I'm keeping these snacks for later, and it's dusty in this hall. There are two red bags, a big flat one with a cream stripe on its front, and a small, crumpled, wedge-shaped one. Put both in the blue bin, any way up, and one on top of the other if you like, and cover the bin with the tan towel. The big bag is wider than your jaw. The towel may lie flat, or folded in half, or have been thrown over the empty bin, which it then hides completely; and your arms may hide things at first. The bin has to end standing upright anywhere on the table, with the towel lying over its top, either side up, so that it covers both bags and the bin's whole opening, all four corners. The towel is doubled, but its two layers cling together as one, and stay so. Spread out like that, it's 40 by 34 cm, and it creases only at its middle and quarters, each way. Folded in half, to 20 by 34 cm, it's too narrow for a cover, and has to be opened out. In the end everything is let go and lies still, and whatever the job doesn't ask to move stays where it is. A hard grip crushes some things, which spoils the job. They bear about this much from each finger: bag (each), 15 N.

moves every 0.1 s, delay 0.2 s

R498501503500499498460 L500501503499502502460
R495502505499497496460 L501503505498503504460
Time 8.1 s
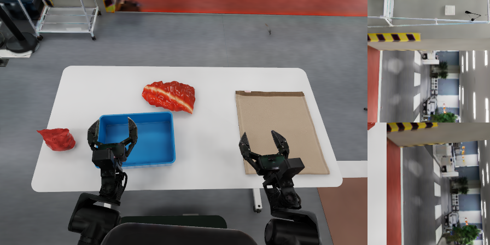C563 R570674335489511599599504511095e566654186 L446670344488499599599500512095e436659195

R489504511498494492460e533498512 L501504511497506508460e465499513
R484505516498493488460e544497518 L502505516496509511460e454498519
R479506519497491486460 L503505519495511514460
R478507520497490486460 L505507519494512514460
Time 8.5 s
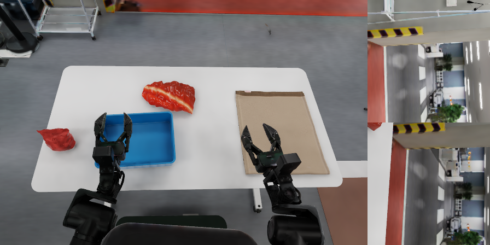C563 R568675338485514598599496515055e572654189 L446672347494502600600508506055e430659198

R480505521498490485464 L504507520494511514464
R480506521497490485478e525498532 L503506520494511514478
R479505520497490486491e523497533 L503507520494511514491e473493526
R480504521498490485500 L502507520495511515500
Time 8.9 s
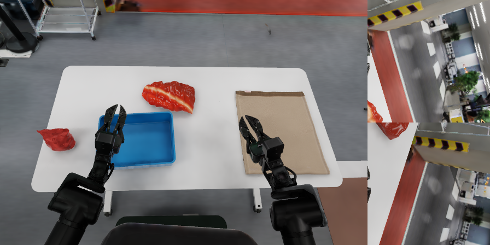C563 R561678346476523594593477529005e584653199 L448676354509511599595527488005e417658207

R480506521497490485500 L503507520495512515500
R480506521497491485500 L503508520494512514500
R480504521498491485500 L502507521494511514500
R479505521498490486500 L502507521494511514500
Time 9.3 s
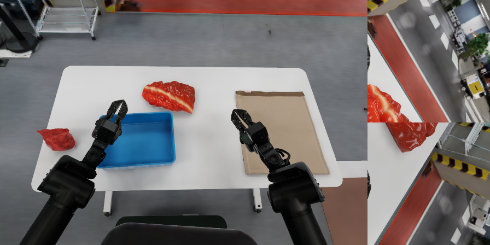C563 R553681355470535589580458544000e592652214 L450680363524524594582546467000e407654220

R480505522497490486500 L502507520494511514500
R481505522497490485500 L501507520494511515500
R481504522498490485500 L502507521495511515500
R481505521498491485500 L502507521495511514500
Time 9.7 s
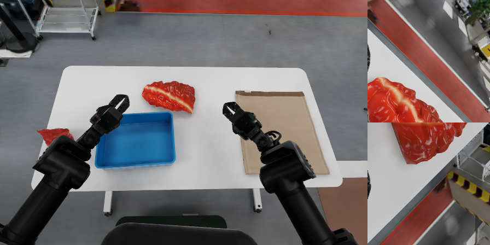C563 R546684364466546582562446556000e595649229 L452684370533538587565558450000e402649233

R481506521497491485500 L502508521494511514500
R480506521497491485500 L501508521494511514500
R481510523498491486500 L501512522495510513500
R478514523498491487500 L501517523495510513500
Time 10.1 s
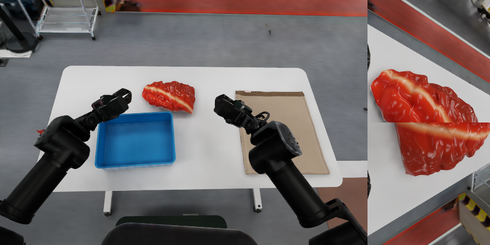C563 R539687372468558575542438566000e593646245 L454688378537552577543564436000e402644246

R481520522498492487500 L503521521495509512500
R482519519498493489500 L502520520496508510500
R487516514498495492500 L502517514497506507500
R490512512499496494500 L500514512498504506500
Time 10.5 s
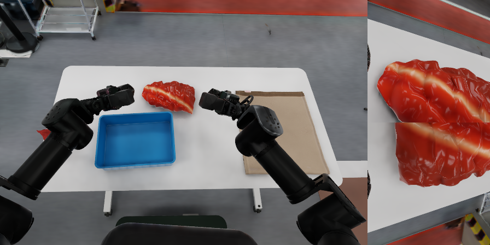C563 R532694380470566569523434572000e588642258 L455696386537562569523566428000e406639258

R491512510499497494500 L501513510498504505500
R492511508499497495500 L501511508498503505500
R492508507499497496500 L500509507498502504500
R496507506499498497500 L501507505498503503500
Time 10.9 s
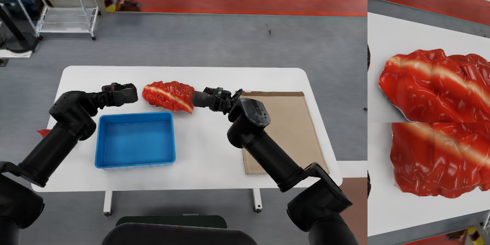C563 R528699384472569567514434574000e582640264 L455701390536567565514565425000e411636265

R495505504500499498500 L500505504499502502500
R496505504500499497500 L500505504499501502500
R495505504499498497500 L501506503499502502500
R495504504499498498500 L501505504499502502500
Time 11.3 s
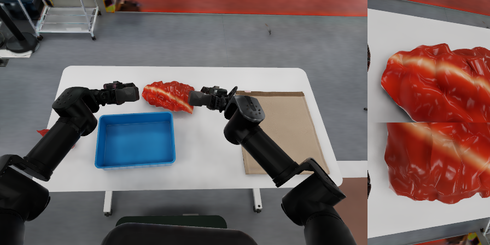C563 R527701387473571566510434575000e579639267 L455703391535569563510564424000e414635269

R497504504500499498500 L500505504499501502500
R498503502 L501503502
R498501500
hold
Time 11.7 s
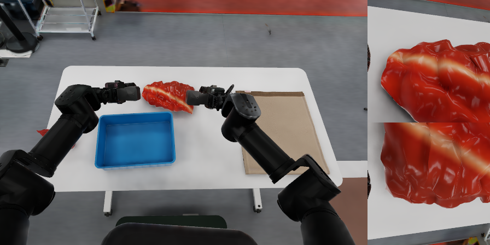C563 R526703388474572565507435575000e577638269 L456705393535570562507564423000e416634271

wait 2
R499503500 L500503500
R499506500 L501506500
R499505500 L501505500
R500505499 L501505500
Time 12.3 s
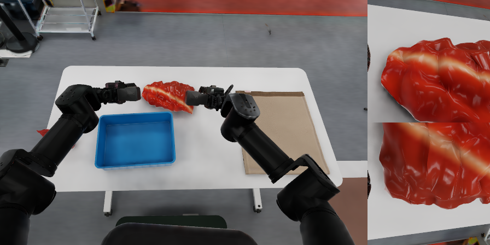C563 R526704388474572565507434575000e576638269 L456706393535571561507564423000e417634272

R499506499 L500506500
R500507499 L500505500
R499508499 L500505500
R500509499 L500506500
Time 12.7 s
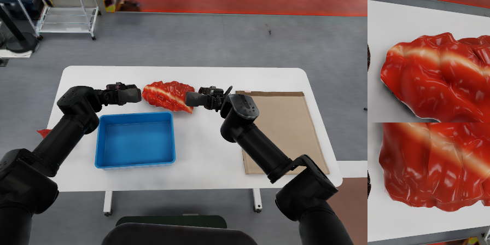C563 R526705388474571565507434575000e576638269 L456708392535571561507563423000e418634272

R499507499 L500506500
R500507499 L500506500
R499508498 L501506501
R499507498 L501506500
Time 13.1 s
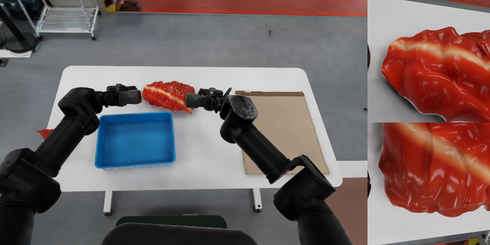C563 R526708388474571565507434575000e575639269 L456710393535571561507564423000e420634273

R499508498 L500506500
R499508499 L500507500
R499508499 L500506500
R499507499 L500508499
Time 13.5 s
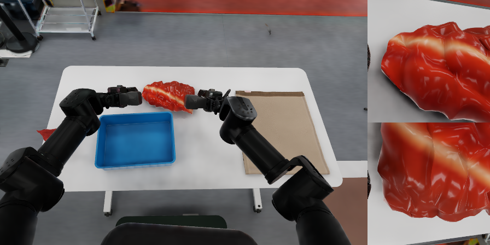C563 R526710388474571565507434575000e574639270 L456712393535570562507564423000e421634273

R500500500 L500500500500500500500
R500500500 L500500500
hold
hold
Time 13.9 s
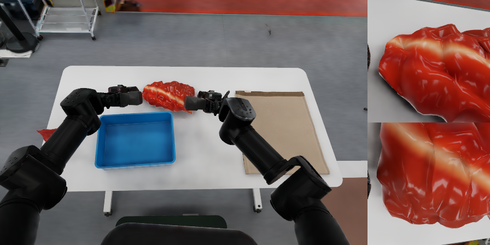C563 R525711388474572565507434575000e573639270 L457712393536570562507564424000e423633274

hold
hold
R496499500 L503501499
R493498500 L506501499
R492498500 L508501498
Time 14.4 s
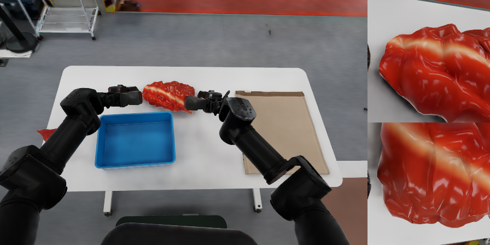C563 R525711388474572565507435575000e573639270 L457712394535570562507564424000e423633274

R492499499 L508500497
R493499499 L508500497
R492498499 L506501498
R491498499 L506500499
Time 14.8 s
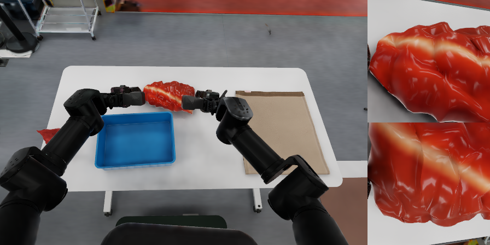C563 R523711388474572565507435575000e571639270 L460712393535570562507564424000e423634273

R491497499 L507500498
R492498499 L507500498
R492498499 L506500498
R492498499 L506500498
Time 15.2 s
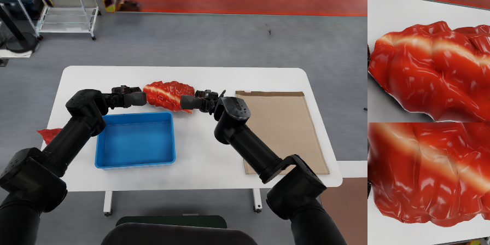C563 R522711388475572565508435575000e570639270 L460712393534570563507564424000e422635273

R492498499 L506500498
R492498499 L506500498
R492498499 L506500499
R492498499 L506500499
R492498499 L506500498
R492498499 L506500498
R492498499 L506500499
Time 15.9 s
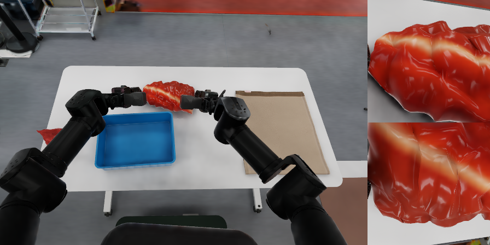C563 R522711388475572565508435575000e570639270 L459712393534570563507564424000e422635273

R492494499 L507497499
R492491499 L507493499
R491480498 L506482497499501500500
R491471497499498501500 L506472497498501499500
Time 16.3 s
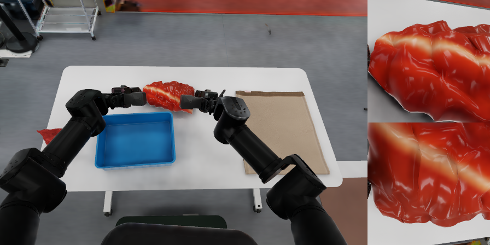C563 R522710388476572565507435576000e571639270 L459712392534571562507564423000e421635272

R489462493496498502500 L505460494497501499500
R488456491495498502500 L503455490496501499500
R484456486494498502500 L499454484494500499500
R481460481492498502500 L496458478492500499500
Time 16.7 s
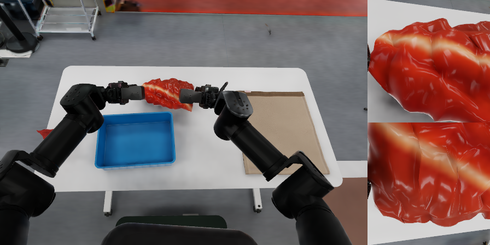C563 R520698385475576560507440580000e574637271 L457700389532575557507558419000e414634270

R479469477491497502500 L494467475492500499500
R479477475491497502500 L494475473491500499500
R481484475492498501500 L495482475492501499500
R480486474492498501500 L494483474492501500500
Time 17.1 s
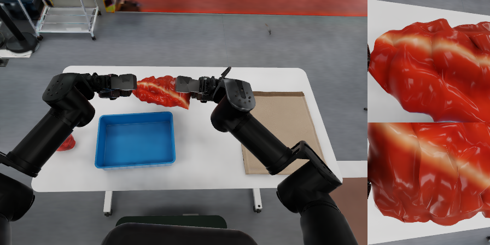C563 R515686376472583548507452587000e576634274 L452689378531583546508546412000e405630267

R477487472491497502500 L491484471491500500500
R478487473491497502500 L492484473492500499500
R478489472491497502500 L492485473492500499500
R477490470490497502500 L491487470491500500500
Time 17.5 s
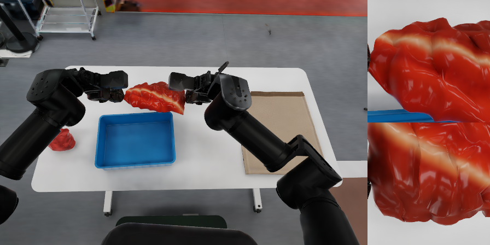C563 R509682366471588537507464593000e575632276 L446684367529589535508534406000e398627264

R478491471490497502500 L491488472491500500500
R478492471491497502500 L491489472491500500500
R478494470490498502500 L491490471491500500500
R478495471491498502500e493492507 L491492473492500499500
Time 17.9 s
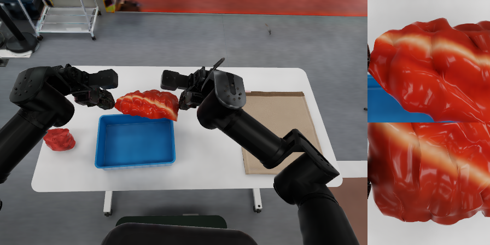C563 R503680355468592523506477597000e572630278 L440680355527594523510521403000e393624261

R481496475493497501500e495493506 L494495477494500499500
R484498479495497501500 L497497480495500499500
R486500482496498501500 L499499483496501499500
R487500484496498501500 L500499486496501499500
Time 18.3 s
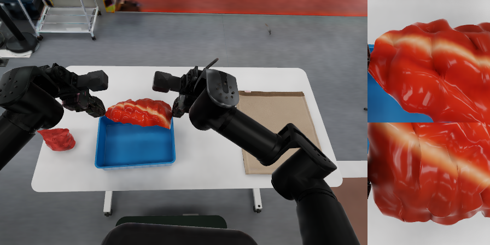C563 R497679347467593513505488599000e570628280 L434679345526596514511511401000e389621258

R489500485496498501500 L501499489497501499500
R490499488497498501500 L503498492
R490500489498498501500 L503499492498501499500
R490500490 L503499493
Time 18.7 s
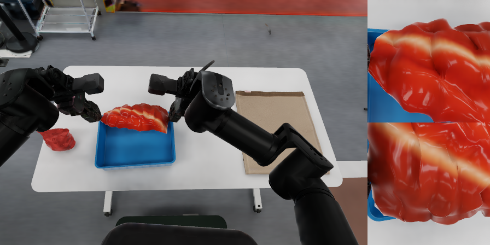C563 R495680342467594509504492600000e569628280 L432679341525596510511507401000e387620256

R490500489498499502500 L503499493498501499500
R491500489497499502500 L503500492
R492499491498498501500e500496503 L504499494
R493498494e500496503 L505499497
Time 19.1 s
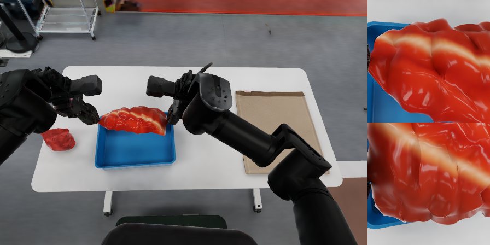C563 R493681340466594507504494600000e569628280 L430680338525597508512505401000e386620255

R495497496 L507498499e499496503
R495498496 L507498500e499496503
R495498496 L507498500
R495498496 L507498500
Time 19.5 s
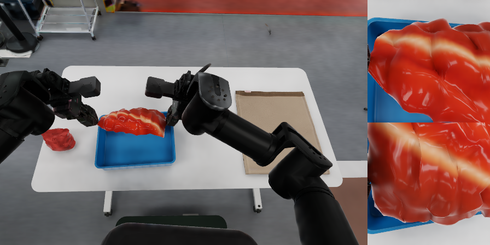C563 R493681339466594506504495600000e569628280 L430680338525597507512505401000e385619254

R495498496 L507498499
R495498496 L507498499
R495498496 L507498499
R495502496 L507502499
R495505496 L507506500
R495514496 L507515499
R495521496 L507521499
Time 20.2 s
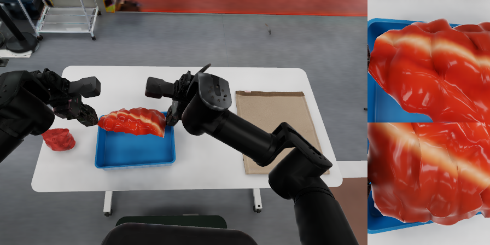C563 R492681339466594507504494600000e569629280 L430681338525597508512505401000e385619254

R496526494 L507526497
R496528495 L507528497
R496526495 L507527497
R496524495 L507524498
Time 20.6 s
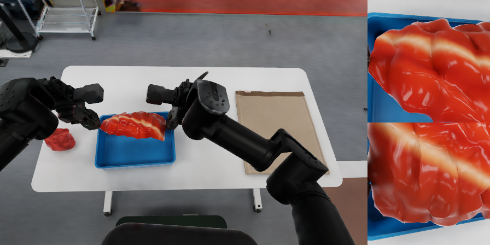C563 R492691339466594507503494600000e568632277 L430690338525597508512505401000e386622253

R496518496 L506518498
R496513496 L506514499
R496508496e501499501 L506508500
R496505497e502497502 L505505500
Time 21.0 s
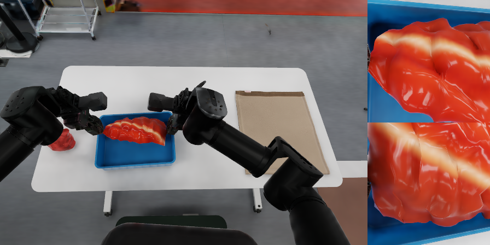C563 R493699339466594506503494600000e567635275 L430698337525597507511505401000e387624253

R499500498500499497500 L505501500499501502500
R500498499500499494500 L503500499498501505500
R503495500501500492500 L499495500499501508500
R506492501502500490500 L496491501499500510500
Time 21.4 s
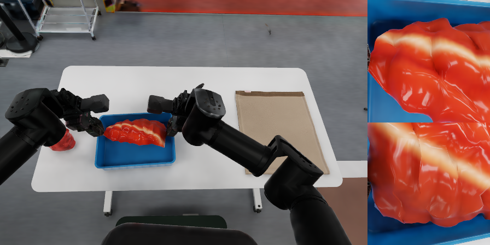C563 R493701338470595506502495600000e567633277 L429700337521598506511503401000e388625254

R508485502501500493500 L495483501500500506500
R508479503 L495478501
R513469505 L487468501
R516462504 L484459501
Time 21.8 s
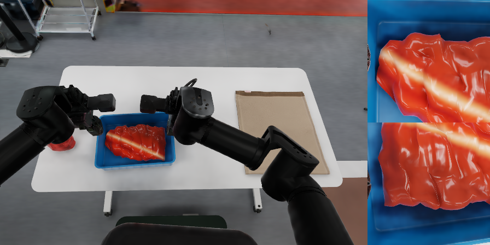C563 R494696338478597506501494600000e565629280 L429696336513599504510503401000e389623256

R514466505 L485463503
R511474504 L489471503
R507488502 L494485502
R504496502 L497493503
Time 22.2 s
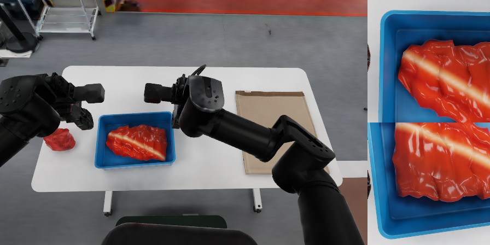C563 R499682338478597506501494600000e569623283 L424682336513599504509503400000e385618255

R503501500 L499498501
R503501500 L498498501
R503501500 L498498501
R502501500 L498498501
L499498501
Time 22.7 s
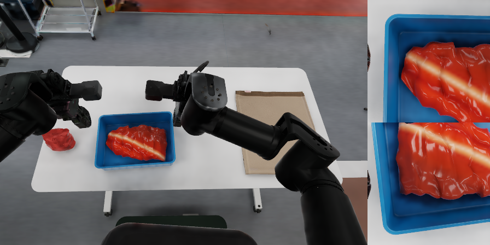C563 R499681339478597507502494600000e570622283 L423681336513599505510504401000e384617255

hold
hold
hold
R504500502501502501536 L493500499500500498540
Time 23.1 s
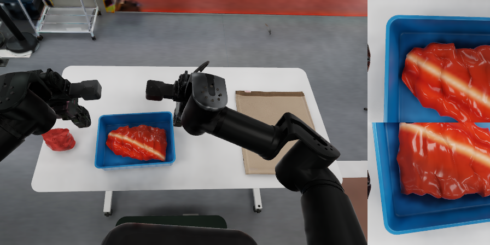C563 R500681339478597506502494600000e571622283 L423680336513599505510504401000e383616254

R507501505502504502536 L486501497500499496540
R511501509503508503530 L472503495501498494540
R513501511503510504513 L466504493501498492540
R512501510503509504500 L465503494501497493540
R513501510503510504500 L466504494501497493540
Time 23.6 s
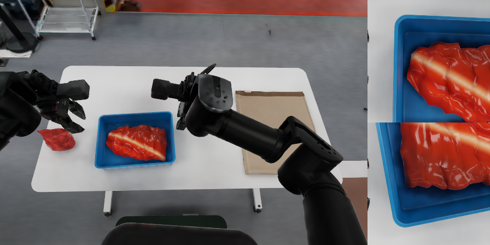C563 R504682341476596512512491599035e573624281 L415681335522597506511504401048e380614249

R514501511503511505500 L465504492500497492534
R515502511503511505500 L461505492500497492521
R516502512504512505500 L462506493501497492511
R517502512504512505500 L461508492501497491500
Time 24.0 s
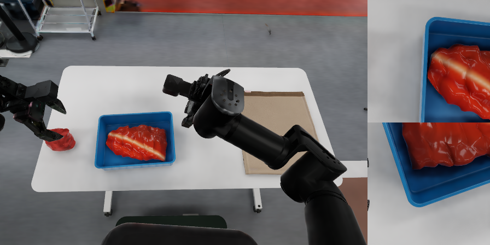C563 R510682346473594520527487595036e576629277 L402681333534594508514503401092e376611243

R515502511503511505500 L464507492500497492500
R516502512503511505500e498518485 L464509492500496493500
R517502513504513505500e496520483 L466510493501497492500
R513503508503511505500 L472510493500498493500
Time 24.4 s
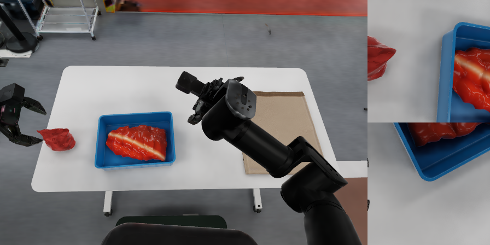C563 R516683350471591529541484590036e578634273 L389683331543590509517502401095e375611241

R516502511503512505500 L474509496500497493500
R520502516505515506500 L474507497501497493500
R523503517505517507500 L481506498501498495500
R523504514504517508500 L490503501501498497500
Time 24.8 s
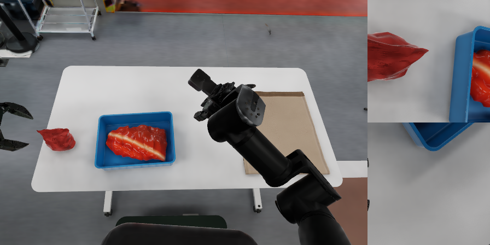C563 R524684356472587541560482578036e575642266 L377687328553584511519500402095e378614245

R524503516505517508500 L498501502
R524504516505517507500
R523504515504517507500
R523504516504517507500
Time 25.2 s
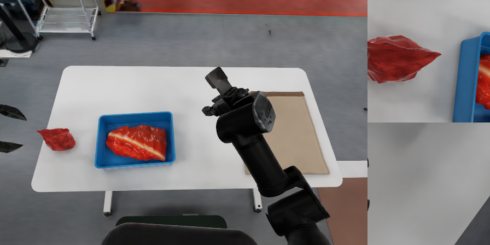C563 R534685362475580554578483560036e570648259 L374687328555583512521500402095e381616250

R525504517505517507500
R525505516505517507500
R527507516504517507500
R527508517504517508500
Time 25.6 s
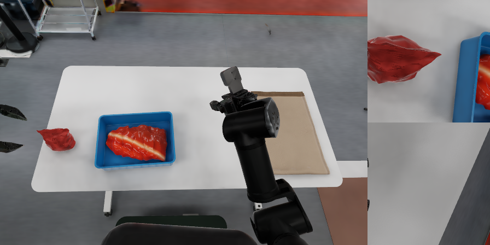C563 R544686369483574565591487539036e561652254 L374687328555583512521500402095e381616250

R528512517504515507500
R529516517503513506500 Le498495501
R527516514502511504500 Le498494501
R522514513502509503500 L497501497
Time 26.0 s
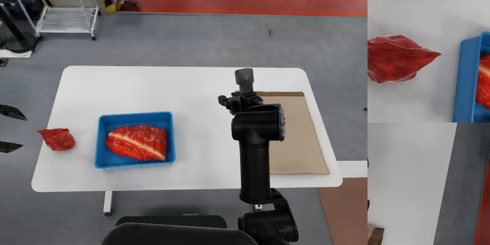C563 R553689376489569572598493521036e556654253 L375687328555582513521501402095e381615250

R518511512502507502500
R516510510501505502500
R513507509501504502500e510498503
R511505508501504502500e512499502
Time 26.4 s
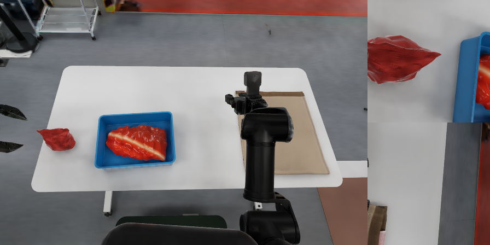C563 R562695381496566575600497509036e557653253 L374688328555583512521500402095e380614250

R511504505501503500500
R507504504501502500500
R506504504501503501500
R506504504501503501500e513498501
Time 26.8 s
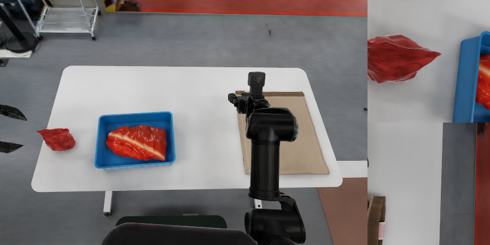C563 R565697383497565576600498505036e560653254 L374688328555583512521500402095e380614250

R505503505e518498502
R510503504500502499500
R503502502
R500499502e503499500
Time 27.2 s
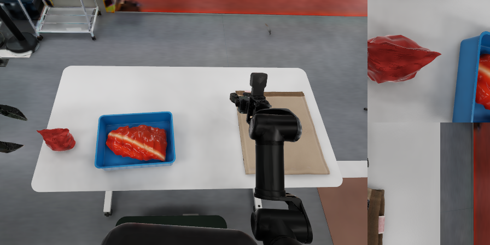C563 R568698384499564577600499502036e564652254 L374688328555583512521500402095e380614250

hold
R502499501
hold
hold
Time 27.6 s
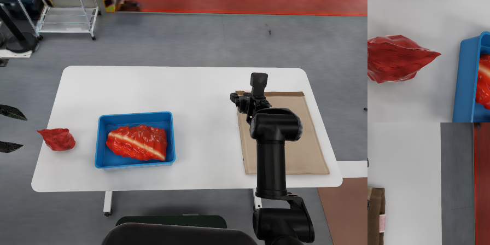C563 R568699385500564576600500501036e565652254 L374688328555583512521500402095e380614250

R501501501 L502504501500500500492
R501503501 L505507501500500500492
R501508501 L512517502499501500494
R501512502e514498500 L517525502
R501515501e517497500 L520530503
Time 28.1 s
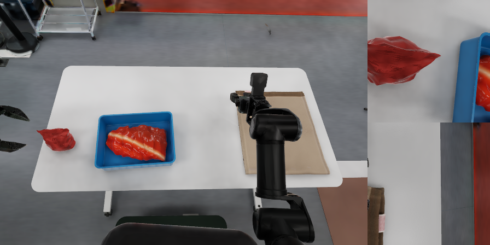C563 R568700385500564577600500501036e566652254 L376690329555583512521501402088e381616250

R505515500 L518529502
R501510500 L514521501
R500509501 L511517500
R501508502e510497501 L509516500
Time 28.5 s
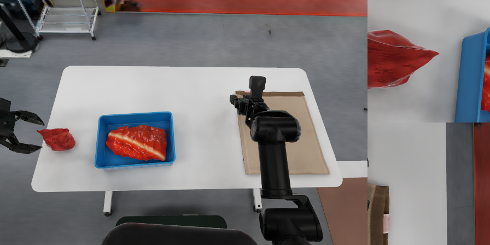C563 R569705385500564577600499501036e569651254 L383700330555583512520500402088e384619252

R501509501e512497501 L510516500
R503507500 L507512500
R500506500 L506510500
R500506500 L505508500
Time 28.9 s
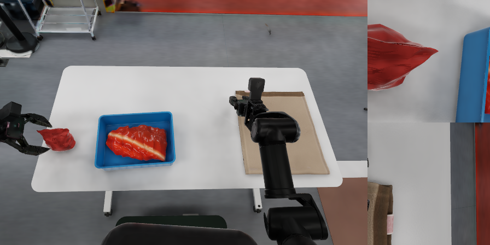C563 R569708386500564577600499501036e571650255 L386705331555583512520500402088e385622253

R500506501 L505508500
R500506501e509497502 L505509499
R500504501e511496501 L504507499
R503504500 L503506499
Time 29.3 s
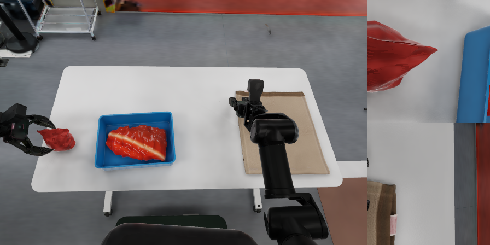C563 R568710387499564577600500500036e572650255 L388708331555583512520500402088e387623254

R500504500 L503507500
R500503500 L503505500
L502502500
hold
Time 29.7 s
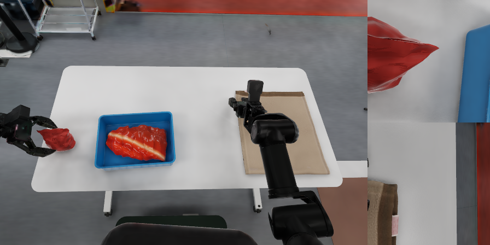C563 R569711387500564577600499501036e574649256 L389709331555583511520500402088e388624254

hold
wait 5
L500500500500501500495
L500500500500501500495
L501500501500500500495
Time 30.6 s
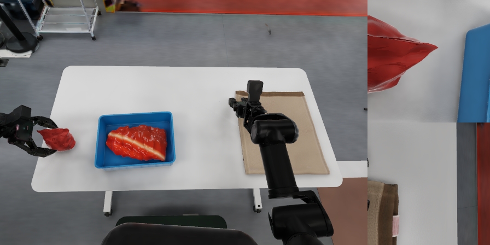C563 R569711387500564577600499501036e574649256 L389710331555583511520500402088e388624254

L501500500500500500492
L500500499500500500492
L499500499500500500492
L499500500500500500492
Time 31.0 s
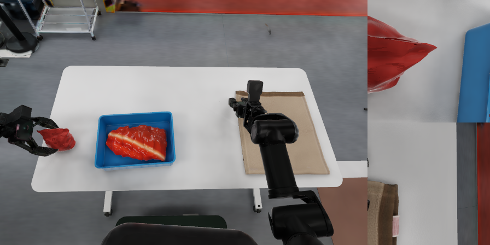C563 R569711387500564577600500501036e574649256 L389710331555583511520500402081e388624255

L500500500500500500492
L501500500500500500492
L501500500500500500492
L499501500500500500492
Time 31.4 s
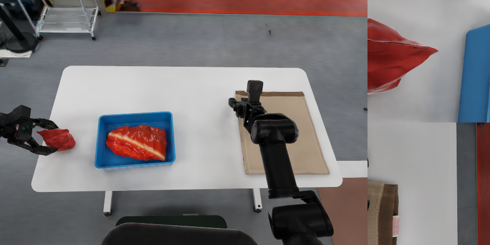C563 R569711387500564577600500501036e574649256 L389710331555583511520500402073e388624255

L500501500500500500492
L500501500500500501492
L500501500500500501495
L500501499500500500495
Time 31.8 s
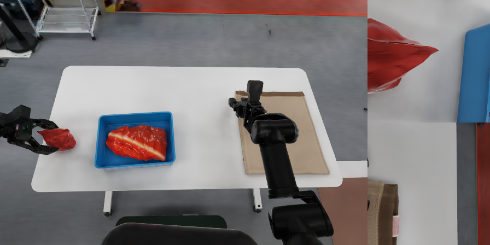C563 R569711387500564577600500501036e574649256 L389709331555583511520500402069e388624255

L500501499500500500506
hold
hold
hold
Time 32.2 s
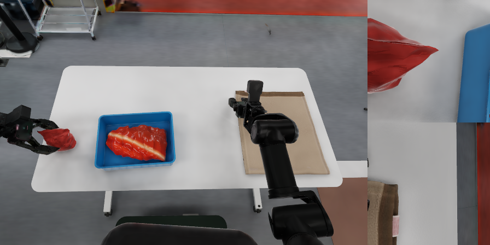C563 R569711387500564577600500501036e574649256 L389709331555583512520501402069e388624254

R500500500500500500464
R500500500500500500464
R500500500500500500473
R500500500500500500492
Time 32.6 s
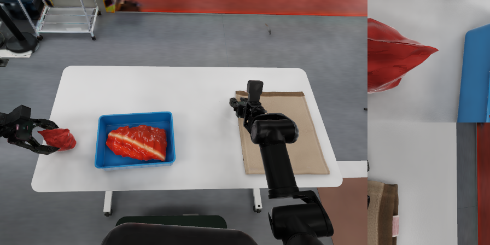C563 R569711387500564577600500501009e574649256 L389710331555583512520501402069e388624254

R500500500500500500492
R500500500500500500492
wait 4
R495500498500498500492 L500497499
R491499497500497500492 L500493499
R479499491500493500492 L503481499
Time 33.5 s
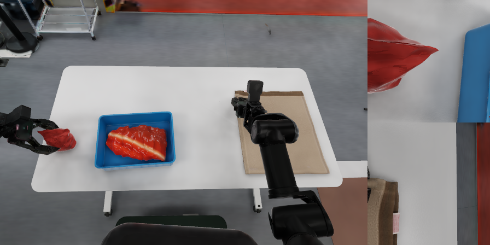C563 R569711387499564577600500502009e574649255 L389709331555583511520500402069e386623253

R469499486500489500492 L507470500500501500500
R466501483500488500492 L514465498499502500500
R468501482500488500492 L520466497499503499500
R472502483500490500492e512500492 L519471497499503499500
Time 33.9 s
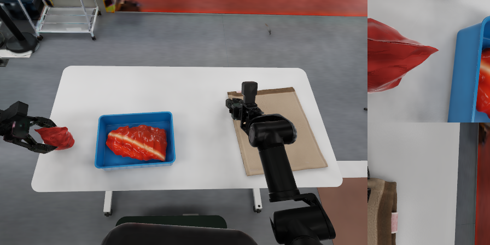C563 R558710383489564576599500514009e576650253 L392701330554583510520498402069e381619247

R475501481500490499492e514500491 L523476496498503500500
R475501478500489499492 L529478494498503500500
R475502478500489500492 L531479494498504499500
R477503476499489500492 L531484493497504499500
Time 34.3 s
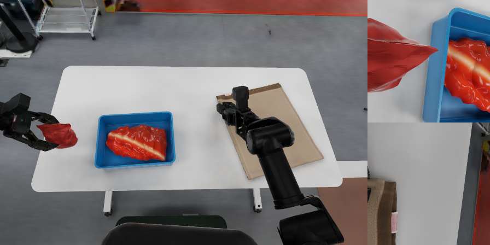C563 R547710376478563574596500529009e580651249 L401691328555584505517495402069e377614242

R478502474500489499492 L535487493497504499500
R479501474500489499492 L536489493497505499500
R480502471500488500492 L536492492497504499500
R482501469500487500492 L537494493497504500500
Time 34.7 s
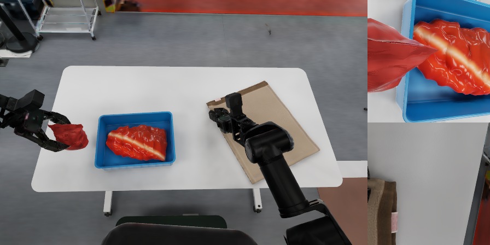C563 R537710367466564569590500544009e585651244 L413687324555583498512489401069e376612241

R485502471500489499492 L533495493498504499500
R486502470500489499492 L533496494498504499500
R486501466500488500492 L533499493497503500500
R489502469500489499492 L532498494498503499500
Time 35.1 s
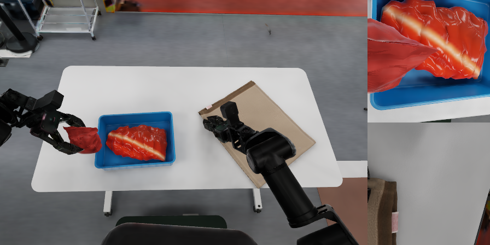C563 R530710356455564563581500558009e590650239 L425686320555583492508485401069e377613243

R491502468500489499492 L530498494499503499500
R490501465500488500492 L530499494498503499500
R493502468500489500492 L528499494498503499500
R494502467500489499492 L520498496
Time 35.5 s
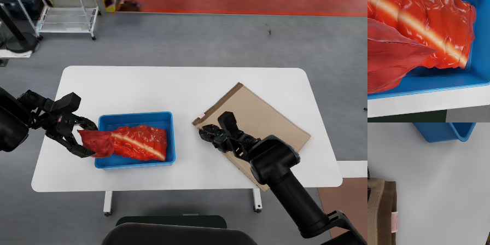C563 R525710343446564555570499571009e597647235 L438687317555583487504481402069e378615245

R495502464500488499492 L514498498499501500500
R495502467499489500492 L511498498e504507502
R497503467499489500492 L507497499e503506501
R498501467500489499492 L504497500
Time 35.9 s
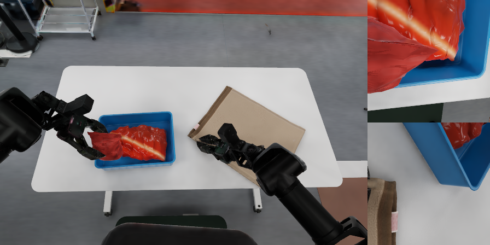C563 R523710330438564545558500581009e603644230 L443687315554583484503479402069e380617246

R499502469500490499492 L502497501
R498501481500494500492 L502497500
R500502485500495500492 L501497500
R500501484500495500492
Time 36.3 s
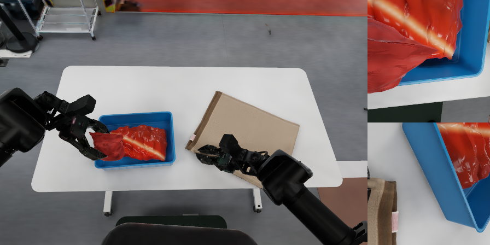C563 R522710320433564537548499588009e608640227 L444687315555582484503479402069e380618247

R500502484500495500492
R499501486500496500492
R500501489500497499492
R500501490500497499492
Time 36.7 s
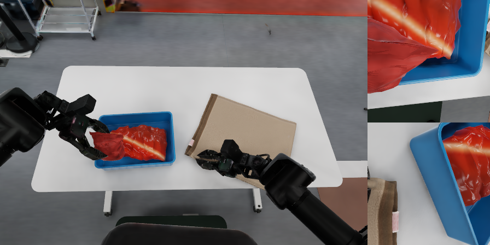C563 R521711315430564533542499591009e610638226 L444686315555582484503480402069e380618246

R499501494e499502496
R499501494500498500492e499502496
R499499493500498501492
R500499492500497500492
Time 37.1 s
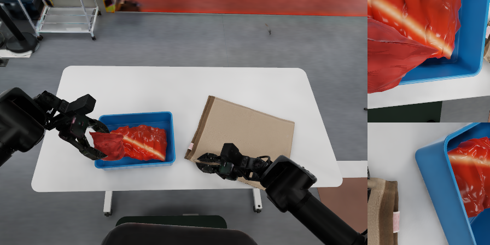C563 R521711312430564530539499592009e610638225 L444686315555582484503480402069e380618246

R501500496
hold
hold
hold
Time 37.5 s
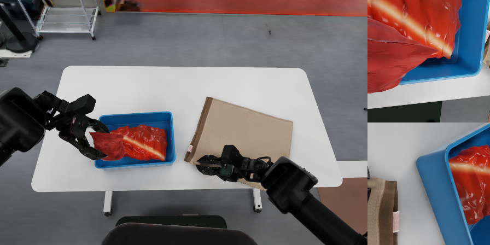C563 R521711310429564528536499593009e611637224 L444686315555582484503480402069e380618246

hold
L500504500
L500508500
L500519500
L501525500
L501519498
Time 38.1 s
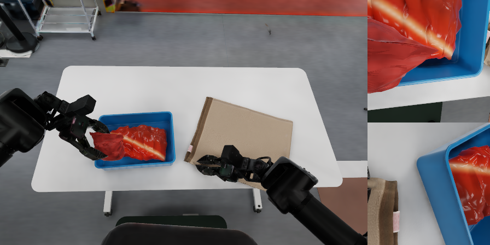C563 R521711310429564528536499593009e611637224 L444688316555582485502480402069e381619246

L500516499
L500516500
L500517499
L500513499
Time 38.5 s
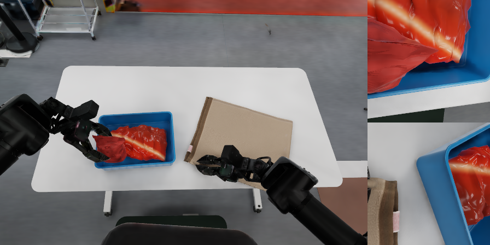C563 R521711310429564528536499593009e611637224 L444696316555582485502480402069e382622247

L500511499
L501510499
L501510499
L501510500
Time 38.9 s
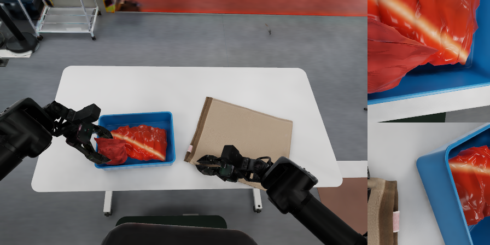C563 R521711310429564528536499593009e611637224 L444699315555582484502480402069e383623247

L500507500
L500506499
L500507499
L500506499
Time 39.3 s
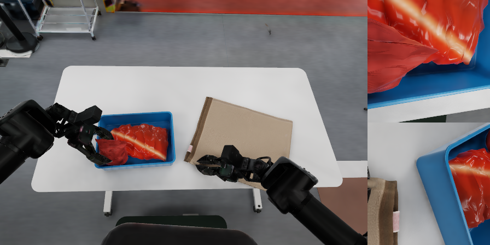C563 R521711310429564528536499593009e611637224 L444701316555582484502480402069e384624247

L501504499
L501502500
L501502500
L501502500
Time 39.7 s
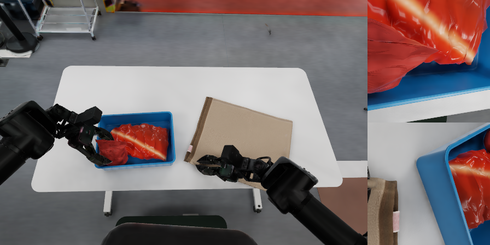C563 R521711310429564528536499593009e611637224 L444703315555582484502480402069e384624247

L501502500
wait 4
R500500500500500500528 L499500500500501500514
R500500500500500500528 L499499500500501500513
R501498500500500500524 L496493501500500500510
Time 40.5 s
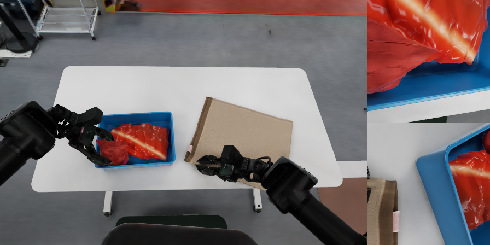C563 R521711310429564528536499593011e611637224 L444703315555582484502480402070e384625247

R501495500500500500510 L493488501
R504487500 L488477504501499500500
R507481500500501500500 L486470506501498499500
R513481502500505500500 L490464509502496499500
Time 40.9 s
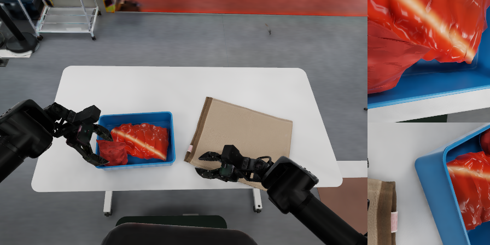C563 R521708310429564528536499593036e612636224 L442699316555582484503479402081e383622247

R517485502499508500500 L495463510502493500500
R516490501499507500500 L498469508503494500500
R523492502499511500500 L508475509504491499500
R532494503499517499500 L517479511504487499500
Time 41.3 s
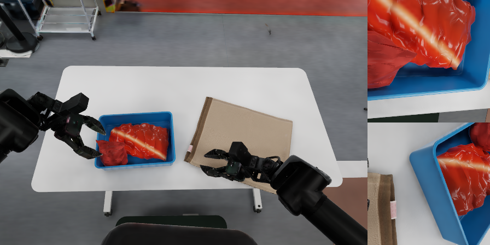C563 R527701310431564533543499590036e616631221 L440685319557582491510482402081e379618245

R537496502499518499500 L527487511504485499500
R536495501498518499500 L532494512504483499500
R523498500499511499500 L523498504502491498500
R522497500499511500500e501496482 L523497505503491498500
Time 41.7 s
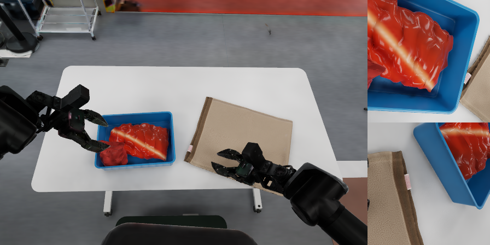C563 R540699312442565549565500576036e619626213 L449681325558581509534487407081e379618244

R531496502499517500500e499497476 L528498512505484499500
R523498501499512500500 L525497504503491498500
R522498500499511500500 L524497504502491498500
R531495503499516500500 L527498512504485498500
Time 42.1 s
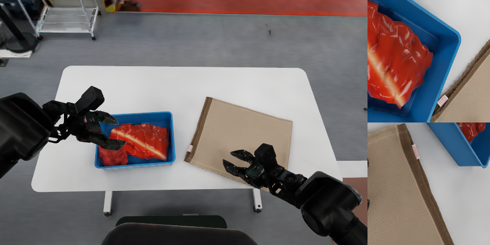C563 R549697313451565558576500565036e620624206 L459680327557579521546490412081e384626244

R523497501499512499500 L526497505503491497500
R520498500499510499500 L524499506502492498500
R524497502499513500500 L528501512503487499500
R525497502499513500500 L534500507503490497500
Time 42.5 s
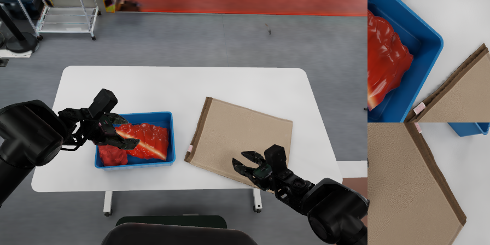C563 R558695314462566565586500550036e618624200 L466680331552578535562494421081e393636245

R524498502499512500500 L532501507503491497500
R526500502499512500500 L531503512503489498500
R528501502499513500500 L538504510502489497500e547525503
R518501501499508500500 L524502506501493498500e525511502
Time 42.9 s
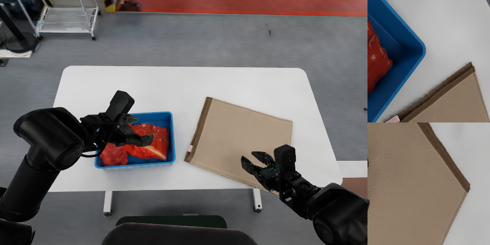C563 R568694315474567570594501534036e616625196 L479681335547575546573496432081e408648246

R519502501499508500500 L522504506501493498500
R527503502499511500500 L527506512503490499500
R532504502499513500500 L539507509502490497500
R521503501499508500500e491508493 L527505504501494498500
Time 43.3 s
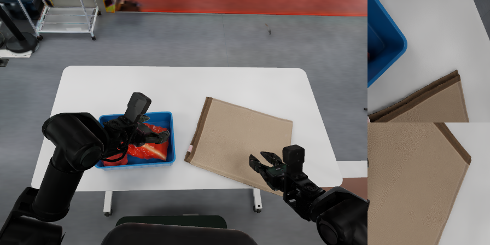C563 R576695315482567572597501523036e614627193 L487682338542573554581497441081e421654246

R521503501499508500500e490509494 L526506504501494498500e519504499
R529502504500512500500 L527508511502490499500e522503499
R533503504500514500500 L536512509501490498500
R534504503499514500500 L536516507501492498500
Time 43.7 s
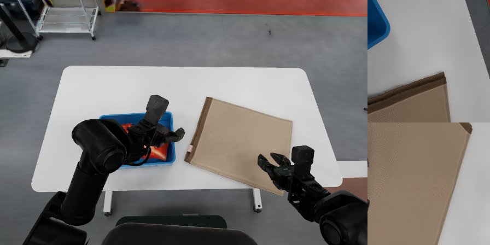C563 R587696316494568573600501507036e610631190 L500684343535570563589497454081e436658244

R535503504499514500500 L534520506501494499500
R532502504499513500500 L528520505500495499500e509499503
R527502503500511500500 L523517503500496499500e501498506
R523502503500510500500 L514515505501497501500
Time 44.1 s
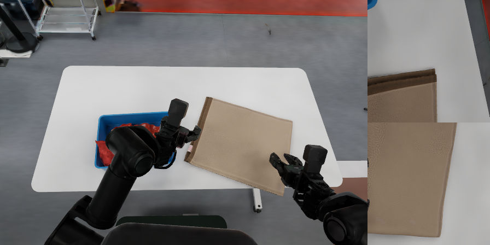C563 R600697317509569572599500488036e606635190 L514690345530568567593495463081e445659243

R519502502499508500500 L513513503500498500500
R515501502500506500500 L511510502
R513501501500505500500 L508507502501499500500e492496509
R510502500500504500500 L507505502e488496512
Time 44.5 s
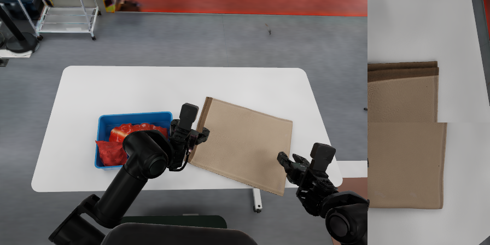C563 R607698317516569571598500478036e604637191 L518695347527567569594496467081e446658245

R509501500500504500500 L503506503501499501500
R509501500499504500500 L504504503
R509501501499504500500 L504504501e494496509
R509500501500503500500 L505504501e491495512
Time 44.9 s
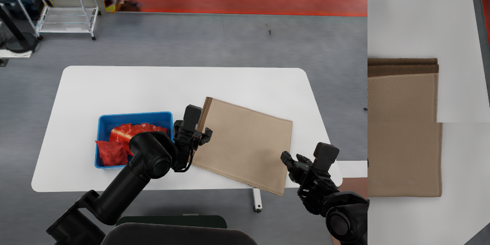C563 R611698317520569569596500472036e603638191 L521697347526567570595497468081e444657248

R506501500 L500503503
R503501499 L500501502
R502501499
hold
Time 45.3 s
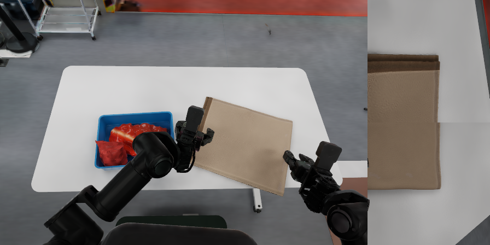C563 R613698318522569569595500470036e603639192 L522698347526567570595496468081e443656250

hold
hold
hold
hold
hold
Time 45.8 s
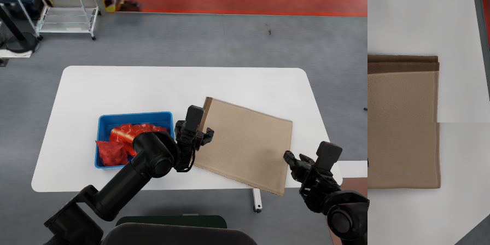C563 R613698318522569569595500469036e603639192 L522698348526567570595496468081e443656250

hold
R500503500 L501503500500499500460
R500505501 L501506500500499500460
R500511502 L502511501500500500462
R499515503 L502515501500500500480e491495509
R499518503 L501518502499500500492e490494511
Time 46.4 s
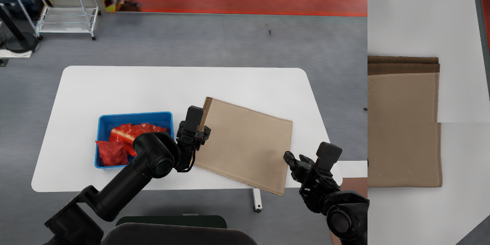C563 R614700318522569569595500469036e602639192 L522700348526566570595496469044e442656251

R499516503 L498516504
R499512502 L501511502
R499510502 L501509501
R499508502 L502508501e496496507
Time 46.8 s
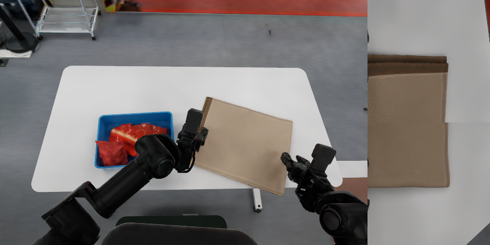C563 R614706319522569569595500469036e602641194 L522707349526567570595496469037e440654253

R499508502 L502507501e494495509
R499507502 L499507503
R499506502 L499505502
R499505502 L500505501
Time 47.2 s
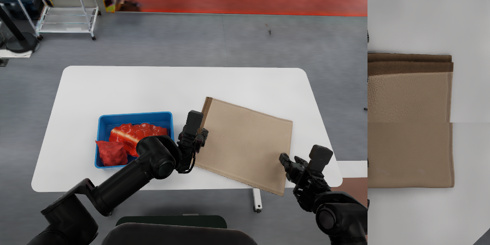C563 R614710319522569569595500469036e601641194 L523709350526567570595496469037e439653255

R499505502 L501505501
R499504501 L502503500e497497506
R499503500 L502500500e497496506
R498502500
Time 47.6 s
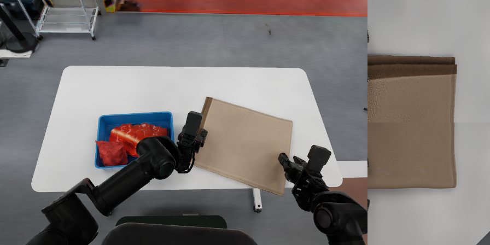C563 R614711320522569569595500469036e601642195 L523712349526567569595495469037e439653255

R498502500
R498502499
R499501499
hold
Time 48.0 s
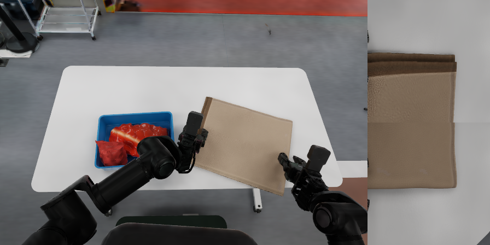C563 R614711320522569569595500469036e601642195 L523711350526567570595496469037e439652256

R499501499500501500465 L500500500500500500464
R499501500500501500465 L500500500500500500464
R501500500500500500474 L500500500500500500474
R498503498499499501491 L501500499500500500492
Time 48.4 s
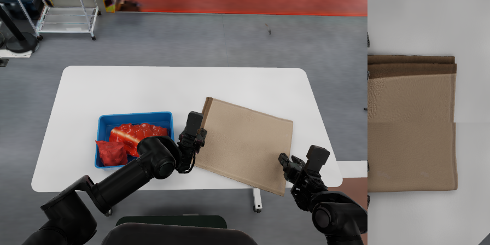C563 R614710321524568569595499468009e600642195 L523711350525567570595496469009e439652256

R498502498499500501492 L502500499500500500492
R498502498499500501492 L502500499500500500492
R498502499 L502500499
R498501499
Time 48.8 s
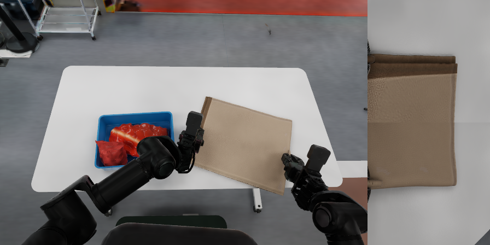C563 R614711320523569569595500468009e600642195 L522711350525567570595497469009e439652256

R498501499
R498501499
R498501499
R499501499
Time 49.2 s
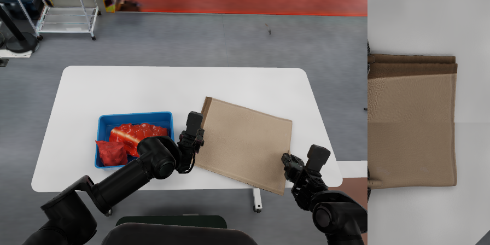C563 R614711320523569569595500468009e600642195 L523711350525567570595497469009e439652256

R499501499
hold
hold
R498497499 L499495501
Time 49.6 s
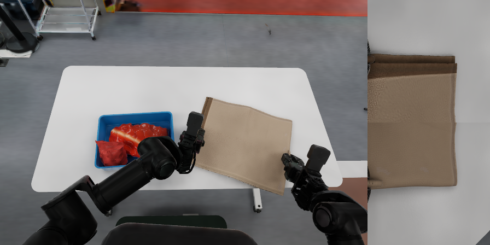C563 R614711320523569569595500468009e600642195 L523711350525567570595496469009e439652256

R498492500 L500491501
R497478502 L499477499
R496464505 L497465499501500499492
R494449511503499501492 L497452498501499497492e485493508
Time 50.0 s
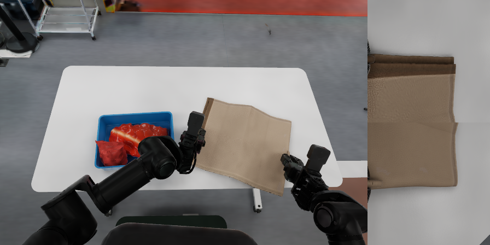C563 R612709319522571567595500469009e601642195 L524708348525568569595496469009e438652257

R492443514504499502492 L494448494500498497492e485492509
R488440516504499502492 L489446493501499498492
R482442516504498502492 L483448492501498497492
R476444517504497502492 L473452492501496497492
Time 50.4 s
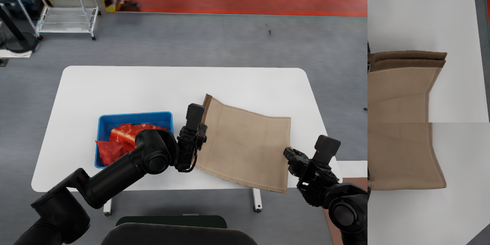C563 R608694321518571568595504470009e603641197 L523692345527568569595492470009e434650259

R470448515504497502492 L466457489501496497492
R466453515504496503492 L461463488501495497492
R463457515504495503492 L458466487500494497492
R466469513503494502492 L460476488500493497492
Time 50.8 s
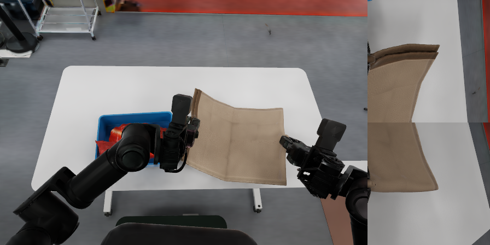C563 R595675325511571569596509475009e605642205 L512674341527566570596488475009e426650257

R468479512503493502492 L462484490501492497492
R470484510502493503492 L464490489500492497492
R469486510502493503492 L464492489500491498492
R469488510502493503492 L462493490500490498492
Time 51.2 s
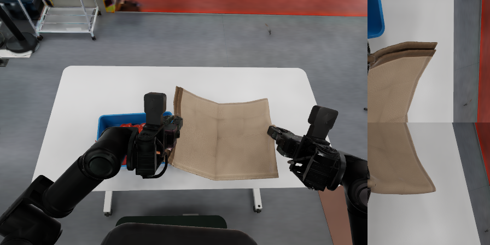C563 R578665329499570571598515487009e606642215 L496664335523565572597482485009e416650250

R467490509501492504492 L462493489500491497492e475495478
R481491507501495502492 L474495494500494499492e480494487
R480492506502496501492 L474496495501495500492
R472493505501495502492 L468495493501494498492
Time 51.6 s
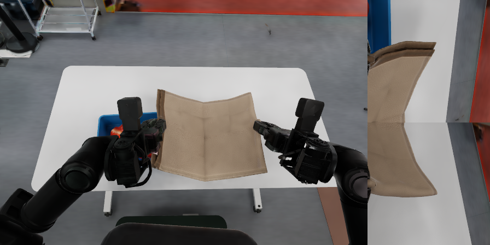C563 R567662332489569571598519497009e607642221 L483662332517565574598479496009e407649242

R465492506501494503492 L460496491500492498492
R479493505501497502492 L474497495500495500492
R479495503501498501492 L474498497500497500492
R471496502 L466499497
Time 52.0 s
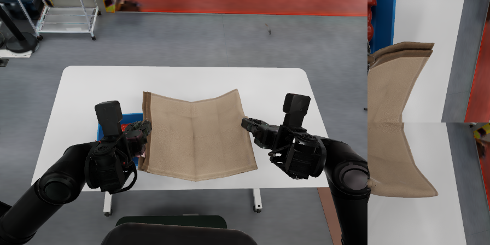C563 R556661333482568571597522504009e605642226 L472661329514565575597476503009e399646235

R463496501502498501492 L457499497501496501492
R475495501502498502492 L472499498501497501492
R477496501 L473500498e478479485
R471497501 L466500498500498500492e472471480
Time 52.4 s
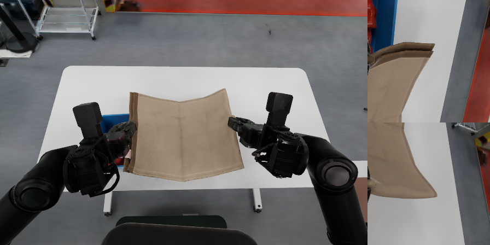C563 R544661333479568570597523507009e601645230 L461661328512565575597476505009e390640228

R462497500501499501492 L457501497500497502492
R476496501 L473501498
R477497501 L472501498
R472499501 L467501497
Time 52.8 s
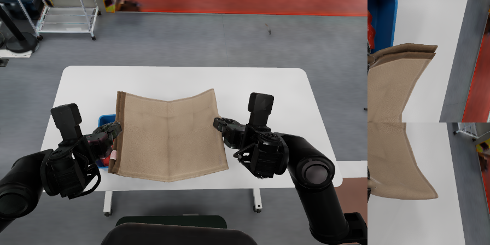C563 R533662333478568570597524508009e595649234 L449662327511565575597476507009e381631220

R463499499501499501492 L459502496500498501492
R478498501e493501510 L473503497
R481502501e494501507 L473507498
R477507501 L468510498
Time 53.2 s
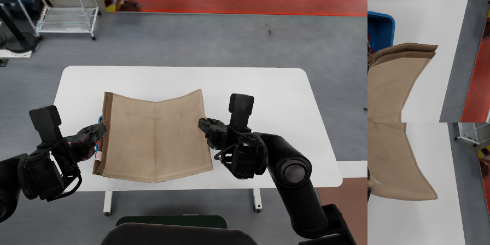C563 R522662333477568570597524509009e589651238 L439662326511565575596475507009e377624213

R468509499 L460514497
R474514500 L463519497
R479520500 L466524497
R484522500 L472524496
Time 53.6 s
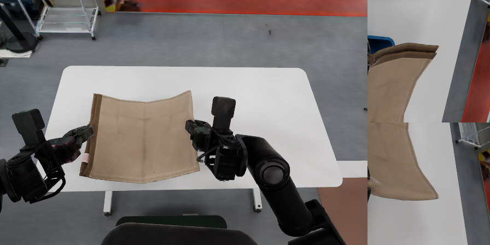C563 R512666333477567570597524509009e583653239 L428666326511564576597475507009e377622205

R492526500 L479529496
R500528501 L485531497
R504527500 L490530497
R504522500 L494524498
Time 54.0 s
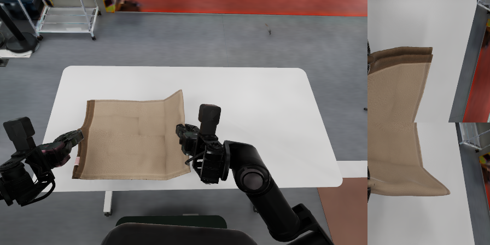C563 R506676333477567571597524509009e580656236 L418676326510564576597476508009e379623199

R504518501 L496520499
R504515501 L498515499
R504512501 L497511500
R503509501 L497509501
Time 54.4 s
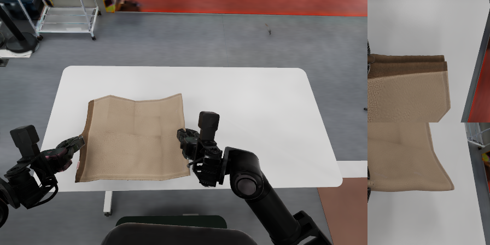C563 R507685333477567570597524509009e581656232 L416686325510565575597475508009e380625198

R503507501 L497508501
R503506501 L497507501
R503506501 L497506501
R502507501 L497506501
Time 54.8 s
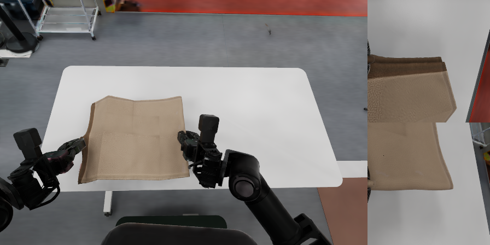C563 R508689333477567570597524509009e582656231 L416689324510565575597475508009e381626198

R502505501 L498505501
R502502501 L498502501
R502499502 L498500502
R502498502 L498499502
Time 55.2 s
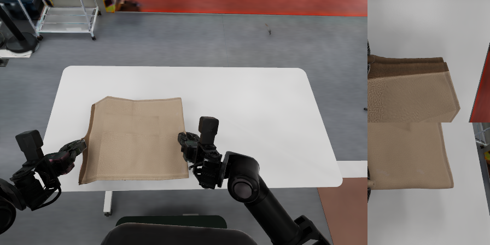C563 R508691333477567570597524508009e582656230 L415692324510565575597475508009e381627198

R502498502 L498499502
R501498502 L498499501
R501498502 L498499501
R501499501 L498499501
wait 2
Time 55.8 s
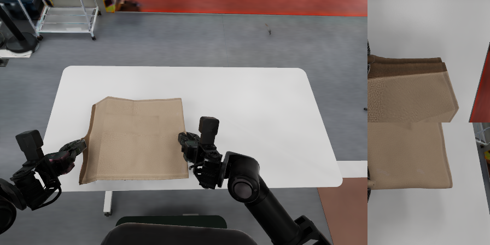C563 R508691333477567570597524508009e582656230 L415692325510565575597475508009e381627198

hold
hold
R500500501500500500528 L500500500500500500528
R500500500500500500528 L500500500500500500528
R502498500500500500524 L499498500500500500524
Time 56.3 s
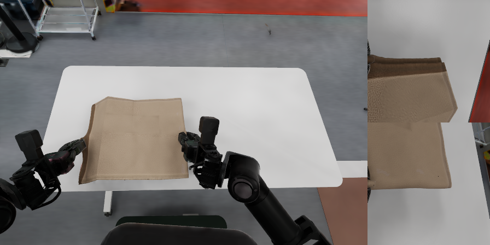C563 R508691333477567571597524508012e583656230 L415691325510565575597475508012e381627198

R503497501500500500510 L498497500500500500510
R507490501 L495491498
R510484501 L493485497
R517474500 L486476493
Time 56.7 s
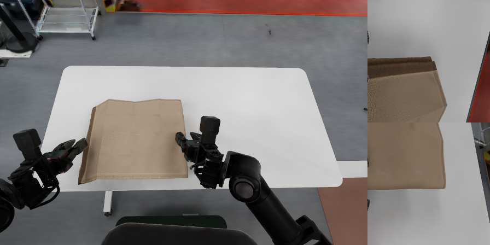C563 R509690333477567570597524508036e583655230 L414690325510565576597475509035e381626198

R521469497 L481472489
R526468492 L476471483
R529470487 L474472478
R523479489 L479480481
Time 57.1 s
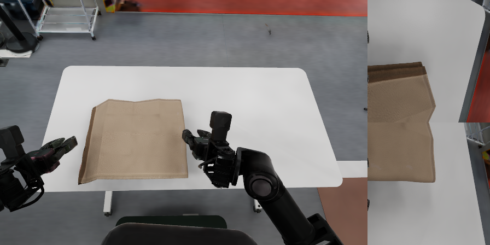C563 R517678330477567570597524509036e589653230 L406679321511565576597475508036e380620193

R515486494 L485486487
R507495496 L494494493
R503499499 L499499497
L502501498
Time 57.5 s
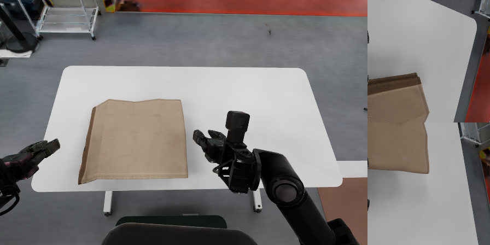C563 R523672327477567571597524508036e595650228 L400673317510565576597476508036e381618186

L502501498
L502502498
L502502498
L502501499
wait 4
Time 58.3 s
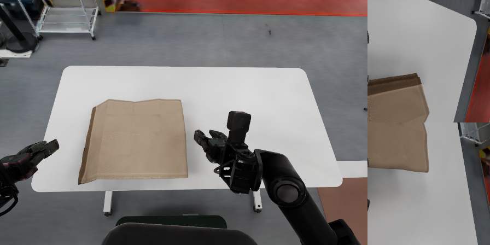C563 R524672327477567571597524508036e595650227 L400672316510565576597476508036e381617186

hold
hold
hold
hold
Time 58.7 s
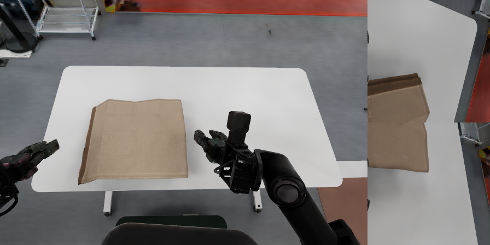C563 R524672327477567571597524508036e595650227 L400673316510565576597476508036e381617186

hold
hold
hold
hold
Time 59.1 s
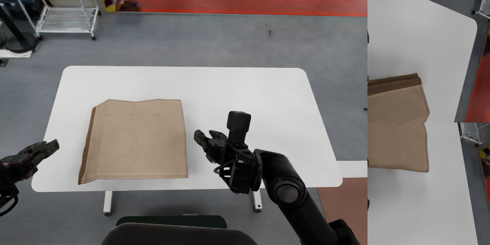C563 R524672327477567571597524508036e595650227 L400673316510565576597476508036e381617186

hold
hold
hold
hold
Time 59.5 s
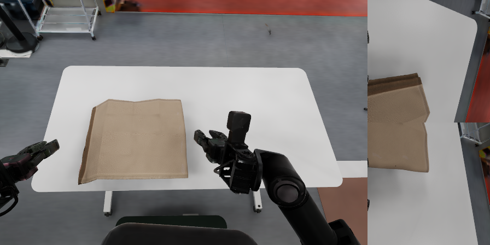C563 R524672327477567571597524508036e595650227 L400673316510565576597476508036e381618186

done
